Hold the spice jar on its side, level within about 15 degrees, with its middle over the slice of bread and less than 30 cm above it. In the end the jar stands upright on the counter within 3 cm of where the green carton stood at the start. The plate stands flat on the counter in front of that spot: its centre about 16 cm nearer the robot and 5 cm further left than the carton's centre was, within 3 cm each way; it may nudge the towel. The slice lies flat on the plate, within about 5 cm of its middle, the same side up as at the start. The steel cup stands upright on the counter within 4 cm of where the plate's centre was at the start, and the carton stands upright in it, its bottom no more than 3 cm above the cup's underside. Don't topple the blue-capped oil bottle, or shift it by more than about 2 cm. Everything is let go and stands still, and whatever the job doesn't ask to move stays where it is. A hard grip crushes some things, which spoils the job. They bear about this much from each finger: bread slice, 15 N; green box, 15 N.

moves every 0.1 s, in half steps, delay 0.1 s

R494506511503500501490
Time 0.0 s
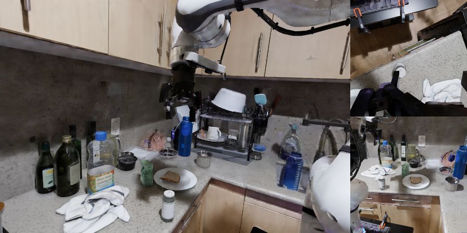C509 R505525382502597474420486441087e598462326

R490512522504500500490
R477530552510502502493
R464544579515502504500
R452562610520502506500
R445576630523500508500
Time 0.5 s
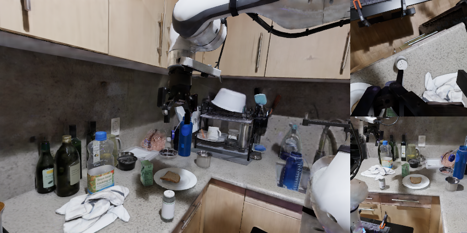C509 R502528388500598479420488442077e595461328

R441584641525500507500
R439586646525500507500
R437584647526500509500
R436580650527500508500
R433576651527500508500
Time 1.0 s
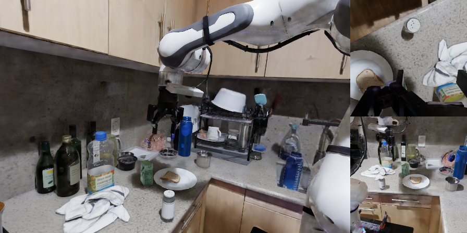C509 R491544413495600494419492442077e583461337

R431574652527500508500
R431580652527500508500
R432586649527500508500
R437600641521500504500
R440608633516498502500
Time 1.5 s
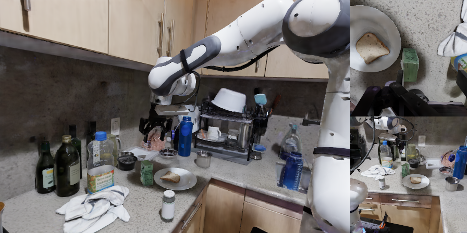C509 R479560438489599511418497443077e570465349

R447606614509498500500
R454602601506496499500
R464576577
R471552558
R479524537
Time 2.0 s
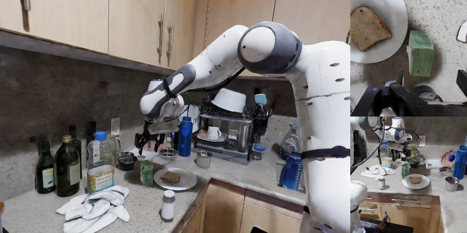C509 R472580455489598516418500443077e556473362

R485504526
R490494517
R493492514
R494494511
R496496511
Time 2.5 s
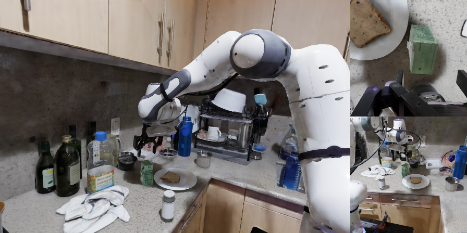C509 R470582457489598516418500443077e554475365

R497498508
R498500505
R497502503
hold
hold
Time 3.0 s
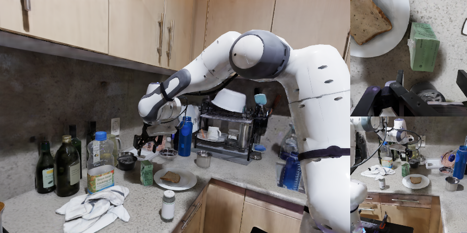C509 R470582458489598516419500442077e553476365

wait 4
R504516498500506500500
R507532495500512500500
R512564493500520500500
R515590489500526500500
R513588486500522500500
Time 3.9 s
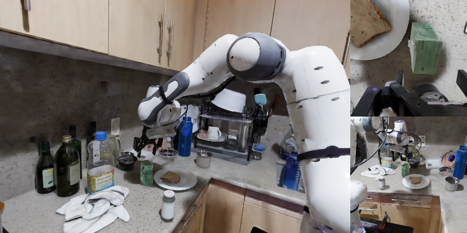C509 R470586459489598517416500445077e552477367

R511574486500516500500
R508544488502510499460
R506520489502508499460
R506504489502506499461
R506498489502506499471
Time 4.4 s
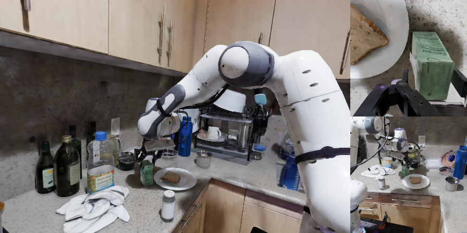C509 R471598459489598517413499450059e549481369

R506498489500506500480
R508498488500506500490
R508486488
R508472488
R509440492
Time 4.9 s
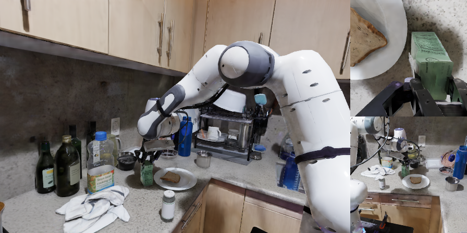C509 R471598459489598518412499452035e549480369

R514412496
R527398501
R535394506
R535416511
R533438512498496494500
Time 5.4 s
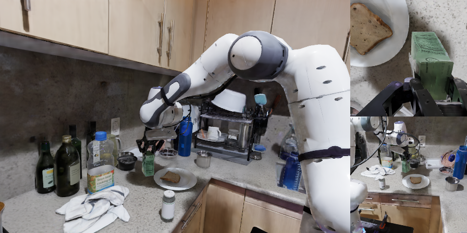C509 R473584460488598519411498454035e553476365

R523466508498494494500
R516484506498494494500
R511494504498494494500
R508496503498494494500
R506494504498494494500
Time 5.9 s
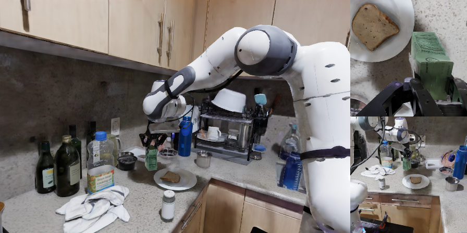C509 R475578460489598519411498455035e556473363

R506494504500494496500
R505494507500494496500
R502496506
hold
hold
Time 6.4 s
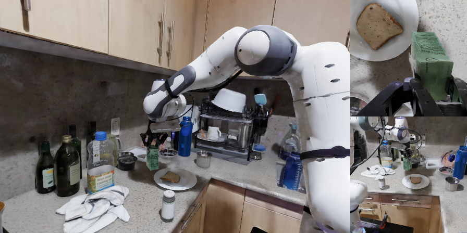C509 R477578461491598518412500452035e556473363

R495502498
R496502500
hold
hold
hold
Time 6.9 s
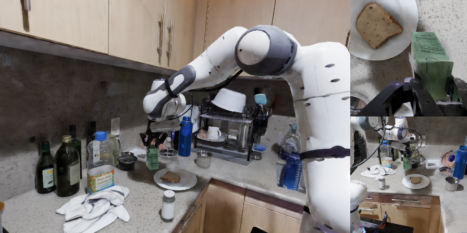C509 R476578461491598518412500452035e556474364

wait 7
R511498506500502500500
R522498515
R547494534500506500500
R569492549500508500500
R597486569500510500500
R618482582499512503500
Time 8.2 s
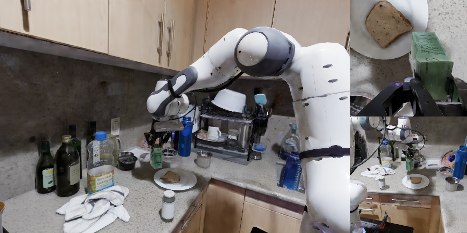C509 R483577466492598519411501455035e558474365

R630480588499514503500
R631478587497514503500
R629476586497512503500
R622478585497512503500
R621480587499512503500
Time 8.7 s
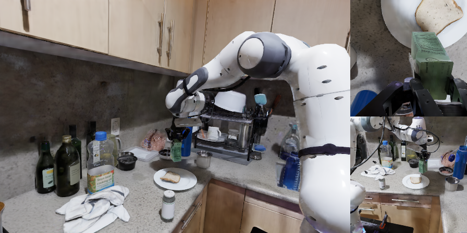C509 R506575483494598520407501463035e563474369

R618486591499514503500
R618492595499512503500
R616494598499512503500
R615498600499508503500
R616500602
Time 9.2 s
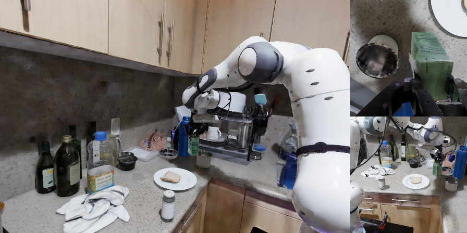C509 R534571501496598520404501473035e567477376

R601504592
R587506584
R556506565
R534504548
R511500530
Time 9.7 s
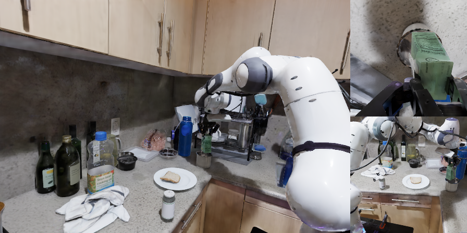C509 R554572516496598520403501475035e571483386

R496498517
R491496508
R491496504
R493498503
R496498502
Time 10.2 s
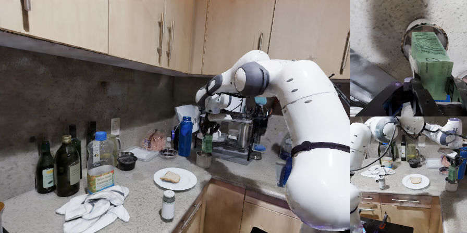C509 R555572519496598520403501474035e571485388

hold
hold
hold
hold
hold
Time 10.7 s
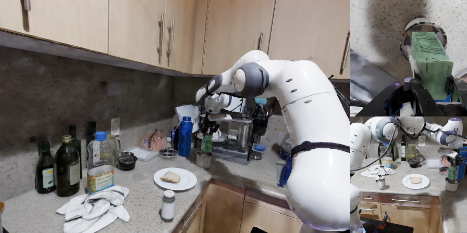C509 R554572519495598520404500474035e571486388

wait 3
R496514506
R491528515
R491552515
R493572514
R495586513
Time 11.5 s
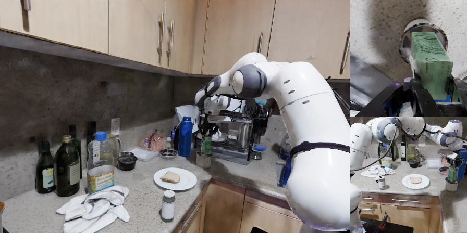C509 R554576519495598518403500474035e570487390

R495590513
R495586509
R495578504
R496562500
R495550498
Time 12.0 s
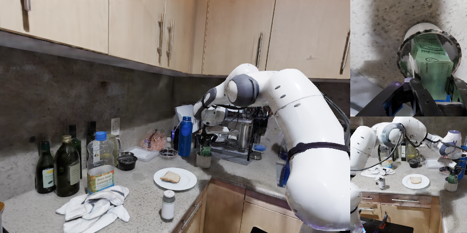C509 R554592521496598518403501474035e568493394

R495530498504498505520
R495514498504500505520
R497504497504500505516
R497500497504500505507
R498500494
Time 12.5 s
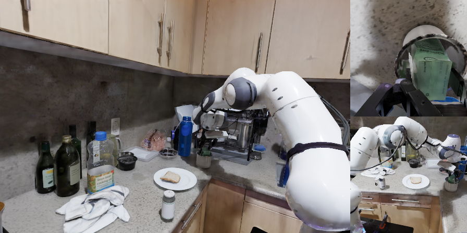C509 R554597521496598518403501474055e567495396

R498500494
R499500492
R499496492
R500494491
R499492492
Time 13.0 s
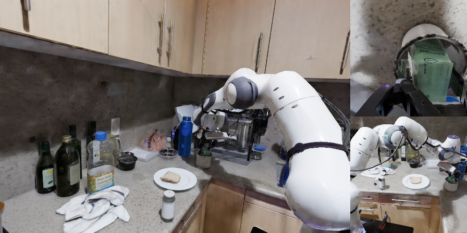C509 R553598522495598520403500474055e568495396

R499494494
hold
hold
R501504502
R502504504
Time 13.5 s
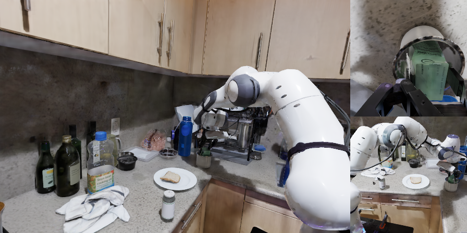C509 R553597520494598520403499474055e569493395

R502502504
R502502504
R502502504
R502502504
R502502504
R502502504
R502502504
R502502504
R502502504
R502486504
R502472504
R501436502
R499404498
R485388456488506498525
R472386414480514500525
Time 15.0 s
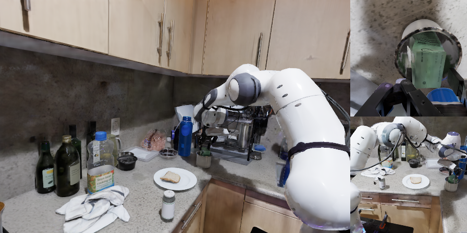C509 R553590521494598521404500473056e569492393

R455420371474522500521
R445454343470528500512
R443486322467530499500
R446500314464532498500
R449502313465534500500
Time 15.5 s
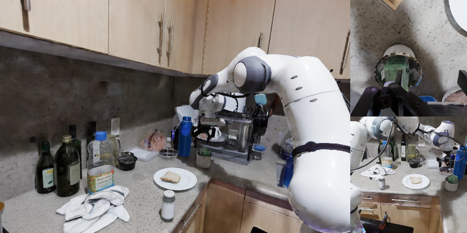C509 R542579502494600507402495483079e568482383

R452498314465534500500
R454494313467534499500
R452490314467534499500
R448490313468534501500
R444490315468534501500
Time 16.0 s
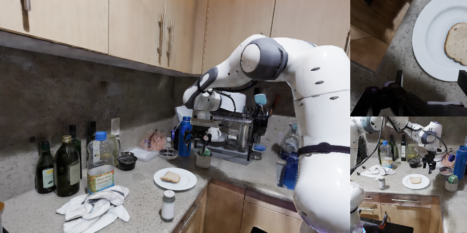C509 R531581472495599488400495501079e568474372

R441490314467534504500
R441490314467534504500
R440488317467534504500
R441488319466534502500
R441490319466534502500
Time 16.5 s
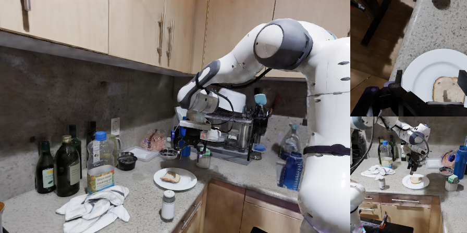C509 R520582442490595470402496519079e570468362

R442492320466534502500
R443500324474528500500
R445506328480522500500
R451508347489516500500
R455512365496512500500
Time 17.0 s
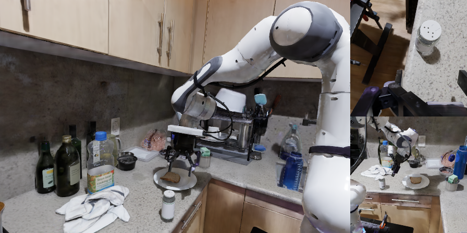C509 R508585412485589456405500532079e573465353

R469506398498512501500
R479502426500510500500
R490494456500510500500
R493490475500510500500
R495486485498510501500
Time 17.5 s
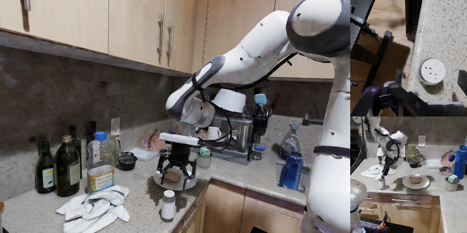C509 R503588398485588456405500533079e575463348

R494486487498510501500
R494486487498510501500
R494488487498510501500
R495488489498508501500
R496492491
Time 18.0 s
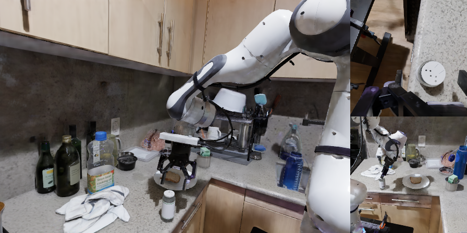C509 R503588397483588456406500535079e576463347

R498496494
hold
hold
hold
hold
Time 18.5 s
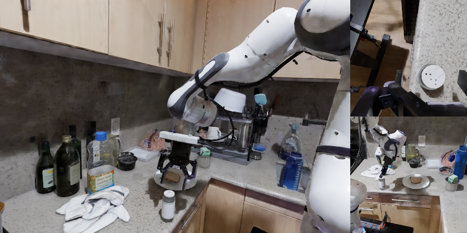C509 R503587395482588456407500537079e577462346

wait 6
R495512504
R489524505
R486546504
R485566505
R488578503
R493584503
R496570502
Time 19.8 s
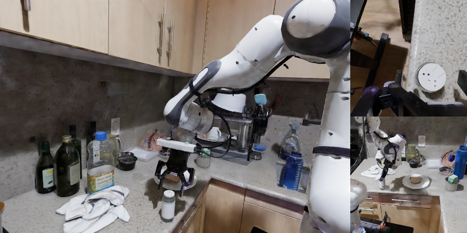C509 R501595396482588457408500539079e572464349

R498552501
R498530501501494502460
R496514502502494504460
R494504501502494504460
R496500500500496504460
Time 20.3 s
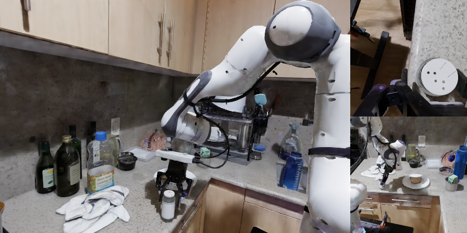C509 R501604396483588456408501539061e567466354

R496500500500496504460
R497500499499496503460
R498484501499494503460
R498468501501496502460
R498434512
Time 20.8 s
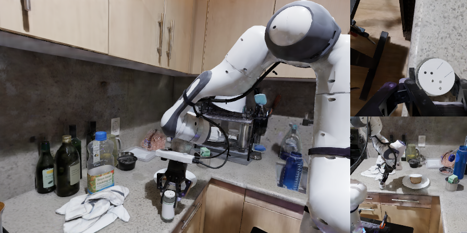C509 R501603396483588456408501538047e568466353

R500400520
R504392540517498493490
R513398560532500484490
R518420573549502477490
R515442581559502475490
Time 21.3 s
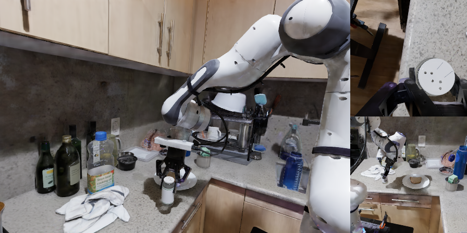C509 R500591403485593465407499536047e572464349

R510462589562504473490
R508476595565504474490
R512484599567504473490
R514488603567504473490
R512488604567504473490
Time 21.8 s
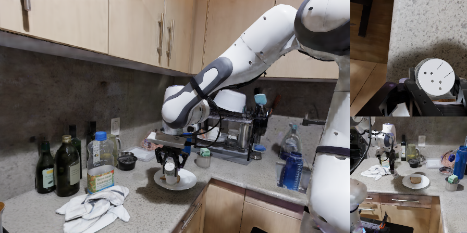C509 R501585420500600501406500535047e575463345

R509490607566504476490
R507492612566504476490
R504490620566504476490
R500486626568504477490
R499484629568504475490
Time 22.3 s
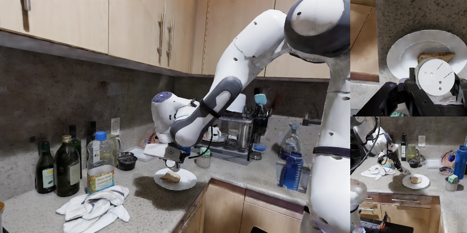C509 R503584437516589543406501535047e572464347

R499482624568506475490
R496480622566506476490
R494478607557504480490
R493478595549504483490
R495478574536504489490
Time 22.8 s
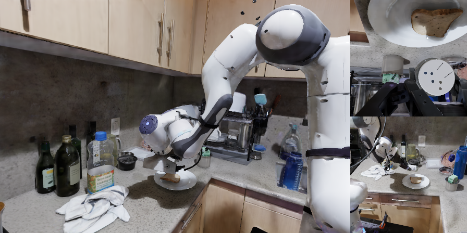C509 R504583457528561574406501535047e561469356

R497478558527504493490
R499476542520502496490
R501474532514502498490
R503474527513502499490
R502474525512502497490
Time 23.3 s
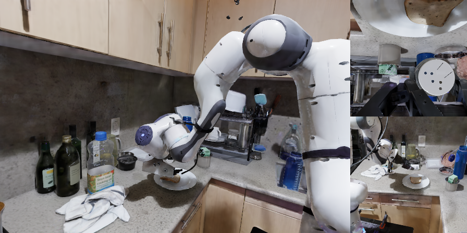C509 R503584462531553579407501536047e556471359

R504474524512502497490
R502480519508502499490
R501490513
R501496506
hold
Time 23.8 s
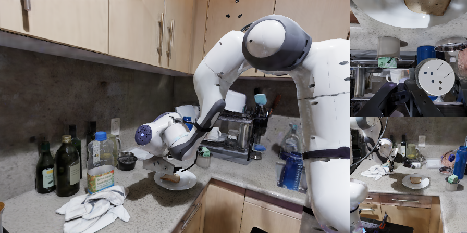C509 R504580465532549581407500536047e556471359

hold
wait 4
R496502500494500502490
R492504497491500504490
R481508495475500509490
R470514491461500515490
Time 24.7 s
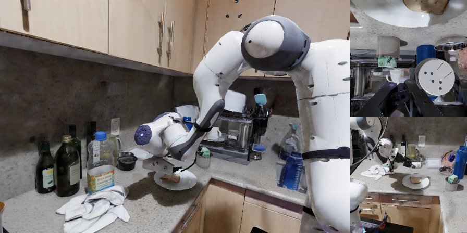C509 R503581465532550581407499537047e556472359

R458516490445498519490
R451512493434496524490
R445510493429494528490
R440508491428494529490
R435510491430494530490
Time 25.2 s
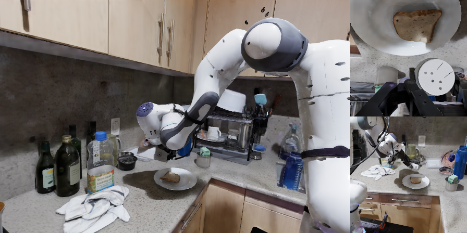C509 R496584463525578557408501540047e558472361

R430514489430492530490
R426520491429492533490
R427522492428494531490
R428520494428494531490
R424518496429494533490
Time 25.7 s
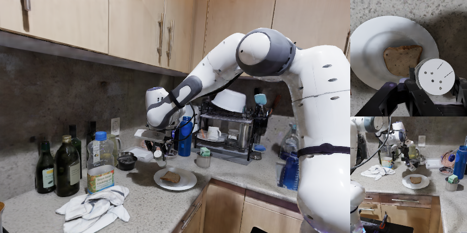C509 R486587459509598517408501539047e558476369

R425516498427496534490
R426516500426496536490
R431518502428496535490
R435520506431498537490
R440540508452498530490
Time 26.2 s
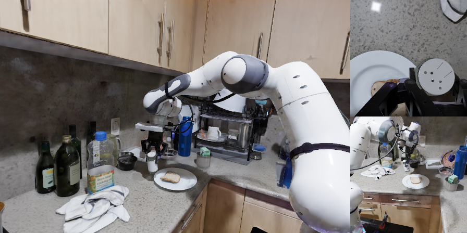C509 R477591455493596472408504538046e555489385

R444556511470498522490
R454556509483498516490
R462544503490498513490
R473526503494500511490
R481516506496500511490
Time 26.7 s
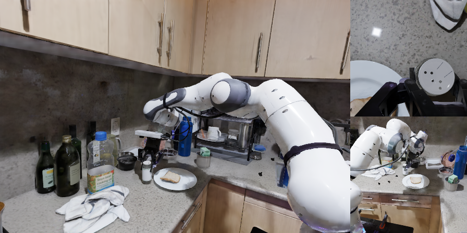C509 R472603456487589457407504537047e552504395

R500500500500500500490
hold
hold
hold
hold
hold
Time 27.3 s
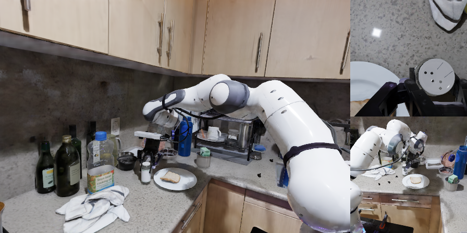C509 R471603455487589457407504536047e552505395

hold
R503500501500500500529
R503500501500500500529
R503484501500500500529
R500468500500500500522
R499432498500500500513
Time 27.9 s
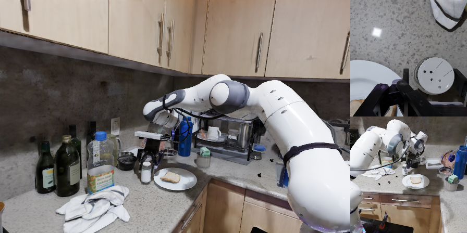C509 R472603456487589457407504537067e552504395

R499400498
R516384517509496500511
R535380535519492498511
R567420565534484494509
R591462585549476492500
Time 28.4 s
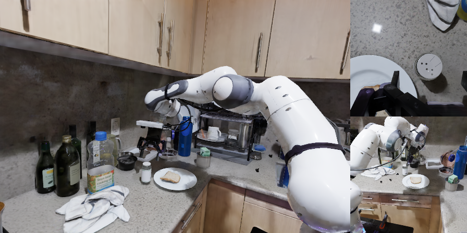C509 R473590459488591460407503535087e553500393

R608500597557470491500
R615524599560468492500
R616536591561466489500
R613540584561464489500
R605554572549468492500
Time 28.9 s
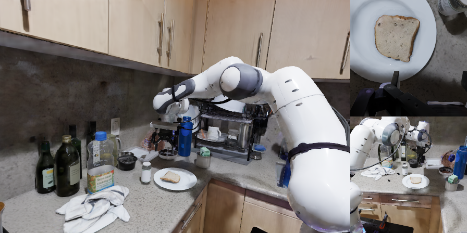C509 R493589483499600497402500520087e558491389

R597568563537474495500
R579574546521482498500
R562576538511488500500
R536562528505490502500
R516550521503492503500
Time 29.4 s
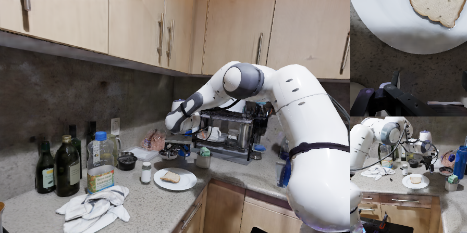C509 R511602496503599515401502510087e561490389

R501530513503492503500
R492512508503494503500
R490502507503494503500
R489498505502494504500
R489498505502494504500
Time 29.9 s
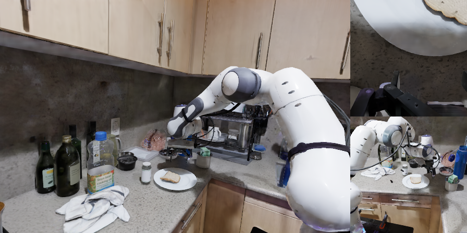C509 R513608498503599516400502509087e561493391

R489498505502494504500
R491498504502496504500
R492500501
R494500501
hold
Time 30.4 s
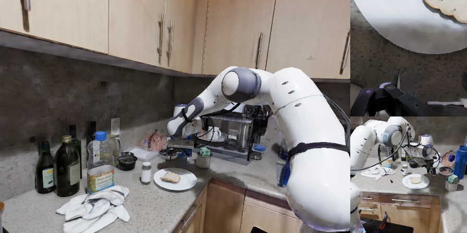C509 R512607498502599517400501507087e561493391

hold
hold
hold
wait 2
R497514499
R496528500
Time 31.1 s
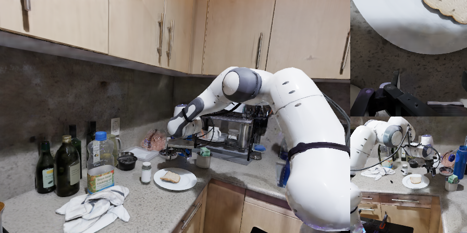C509 R512607498501599517400500507087e561493392

R496544500
R496556500500504500500
R497550493
R496538486
R498520479
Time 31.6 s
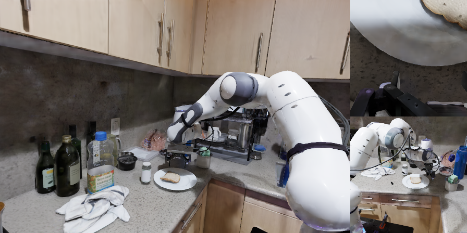C509 R511616497500599516400499506087e560496394

R497506468
R504498455501508497500
R514494442501512497500
R526488419503518497500
R535484400503524497500
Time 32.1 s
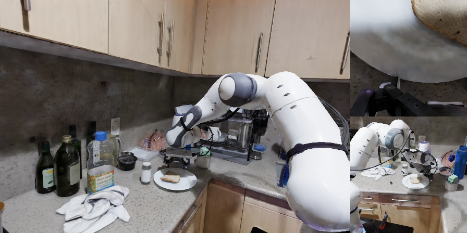C509 R510619494499599516400498508087e560496393

R536482382502528495500
R536480371500530496500
R531478365500532496500
R526478364502532495500
R520478365502532495500
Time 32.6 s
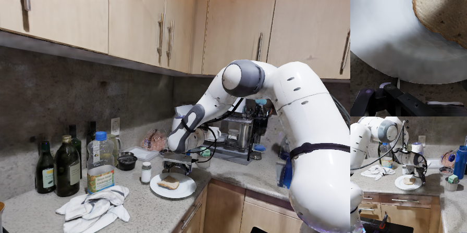C509 R512620477502599515402499522087e559487385

R512478366503532497500
R503480377503532497500
R498480385504530498500
R500480410502524499500
R505482430502520499500
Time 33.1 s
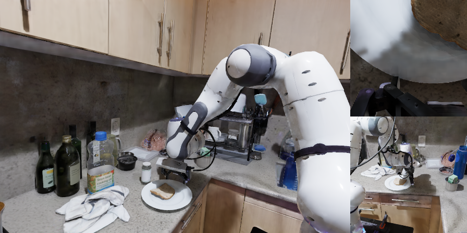C509 R509619458506599515407500536087e557480375

R514482457504514498500
R517484475504510498500
R519484483504508498500
R518486486504508498500
R516486487504506498500
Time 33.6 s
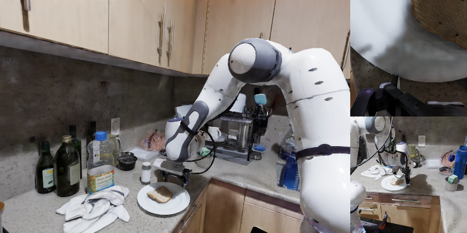C509 R508619451506599514409500541087e557477371

R514486487504506498500
R512486488
R509490490
R506494493
hold
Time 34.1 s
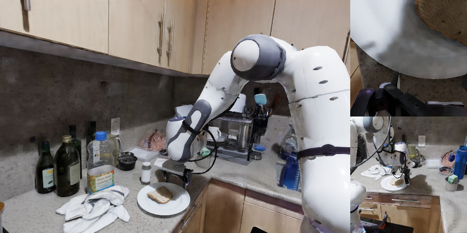C509 R510617449507599516410500544087e557476369

hold
R497504503
R498504505
R498504505
R498504505
R498504505
R498504505
R498504505
R498504505
R499488507
R500472509
R507440521
R515410529
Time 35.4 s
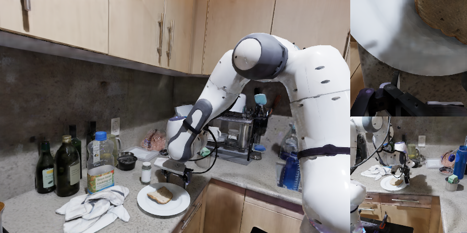C509 R510616450507598516410499544087e559475368

R534388557496482495460
R548378580495466493460
R561392606494452492460
R567414619493446490460
R566432626492442491460
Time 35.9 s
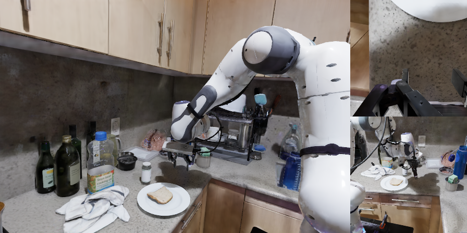C509 R517598465508598519405502530060e564472367

R560442629492440491467
R554450634492438491476
R549456638492436491486
R546470641492442491495
R546480646491446493500
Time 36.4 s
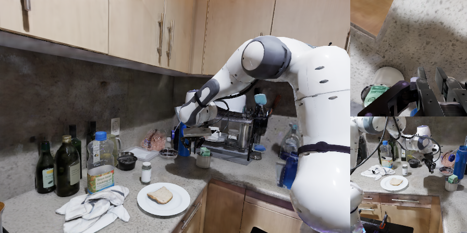C509 R530586487508597521400509497021e568474373

R538498634492462497500
R532512624491476500500
R516520593492488501500
R503520568493492503500
R491512541493494505500
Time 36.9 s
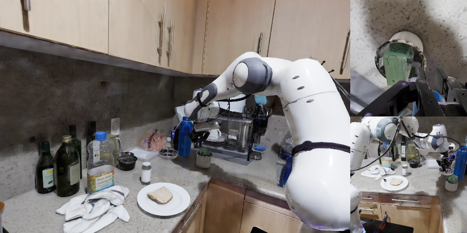C509 R542584512509597522404514477022e568485387

R487504521493494505500
R486498508493496505500
R487496501493496505500
R488496498493496505500
R489498496493496505500
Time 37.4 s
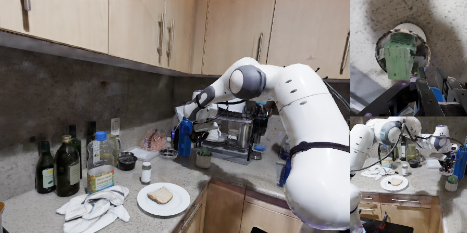C509 R542586516509597521404514476022e568489391

R493500499495496504500
R496500500
hold
hold
hold
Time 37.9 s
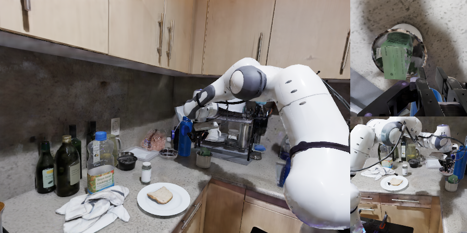C509 R540585516506598519404511474022e568490391

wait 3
R501512502
R500522504
R501542506
R501556508
R503564512
R506568513
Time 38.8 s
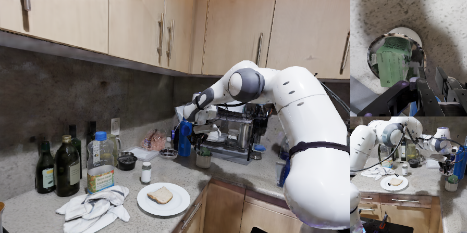C509 R540591515507598517404511473022e568491393

R505556511
R507540510
R503522507505502502478
R501510506505502502478
R501502506504500500481
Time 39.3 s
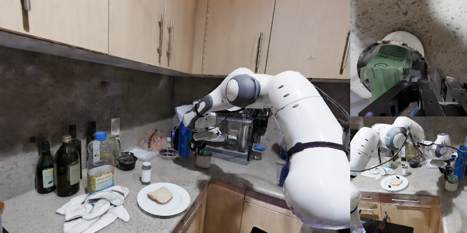C509 R541600516507598517404511473014e567495396

R500500504504500500491
R502500504504500500495
R502500504504500500495
R500484504504500500495
R501466502
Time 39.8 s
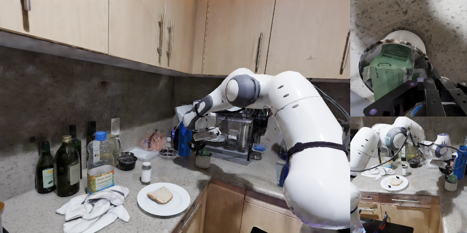C509 R541600516506598518404511474005e567496396

R484444479
R468420455
R438430411
R415448369
R404470339497504497495
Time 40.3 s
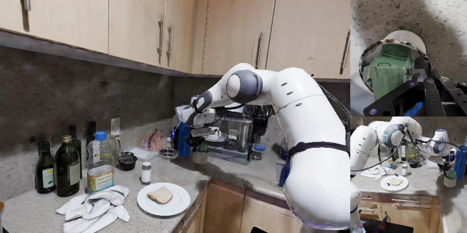C509 R534593514505598520405510472005e566491392

R405484330498506496495
R412488331500506496495
R418488335503506497495
R422488340503504497495
R421486342504504498495
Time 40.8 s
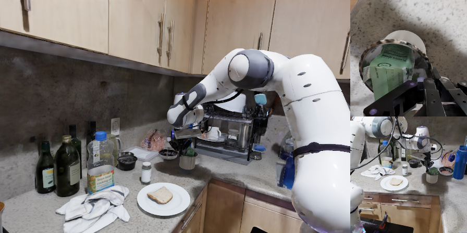C509 R512592487505598517405510472005e561481379

R429496356504504498495
R436506368504506498495
R465524408506506498495
R488538442506504498495
R508540473506504499495
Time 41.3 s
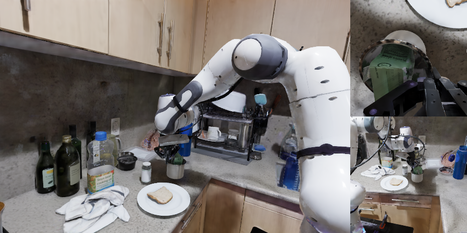C509 R496594464506598517405510472005e558476370

R517536488504504500495
R515522495504504500495
R513510499504504498495
R511500500504504498495
R509496500506504498495
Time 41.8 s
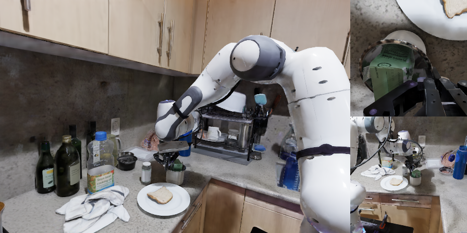C509 R496600462505598517405510472005e557477370

R509496500506504498495
R509496500506504498495
R508496499
R507496497
R505496496
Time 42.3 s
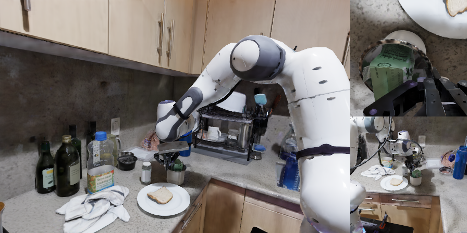C509 R497600462506598519404511474005e557477370

R502494495
R502494495
R500496496
R501496497
hold
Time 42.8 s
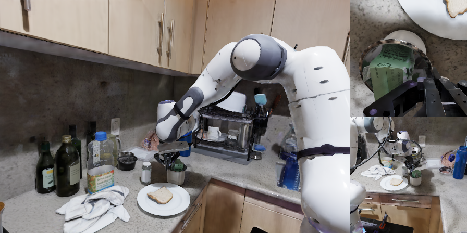C509 R497600462507598519404512474005e557476370

hold
hold
hold
R500500500498500501515
R500500500498500501515
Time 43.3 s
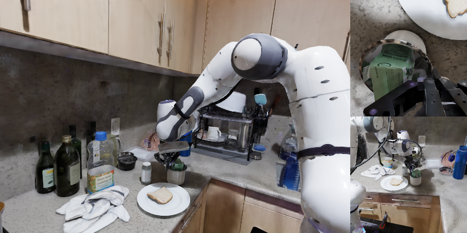C509 R497600462507598519404512474005e557476369

R498488501498500501514
R497476499498500501505
R495446498
R492422497
R488392492497500499540
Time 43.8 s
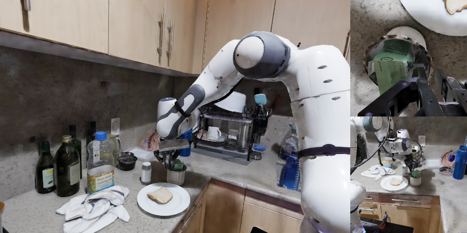C509 R497596462506598521404511474020e559475368

R483372490496498500540
R480376489496498500540
R480390489494498501540
R483422490494496501540
R483448492493496499537
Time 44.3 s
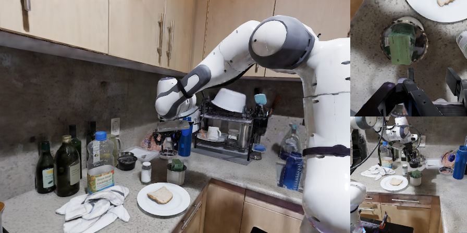C509 R496573462506597522404512476054e564469361

R487478495493496499528
R487494495491496500519
R488502497491496500511
R488504497491496500500
R488502498493496499500
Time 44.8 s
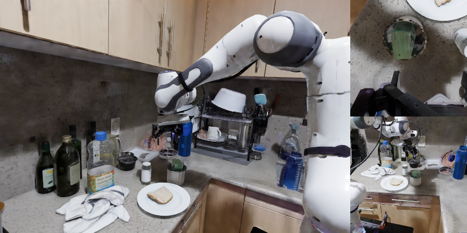C509 R495568461507597522404512476087e565468359

R487502499494496501500
R487504501494496501500
R491506504
R494506507
R499506507
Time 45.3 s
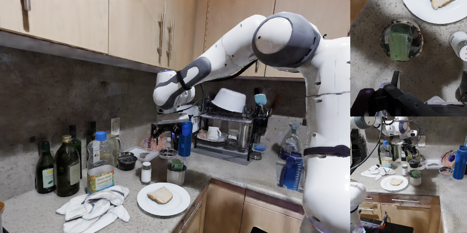C509 R494568460506598519404511474087e564469359

R500504504
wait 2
R501496497
R501496497
R503498497
R503498497
R503498497
R503498497
R503498497
R503498497
R503498497
R503498497
R503498497
R503500497
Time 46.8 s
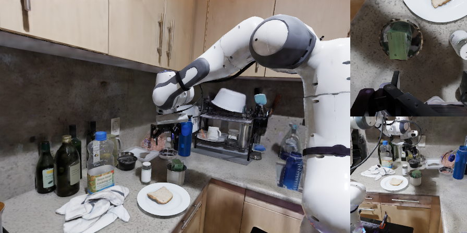C509 R493569461506598519404511474087e564469361

R503502497
R503502497
hold
hold
hold
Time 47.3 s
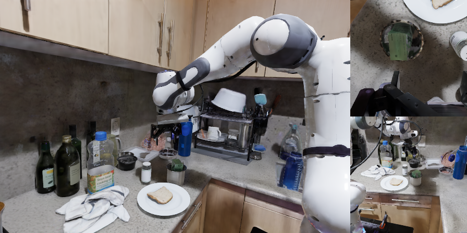C509 R494569461506598519404511474087e564469360

done
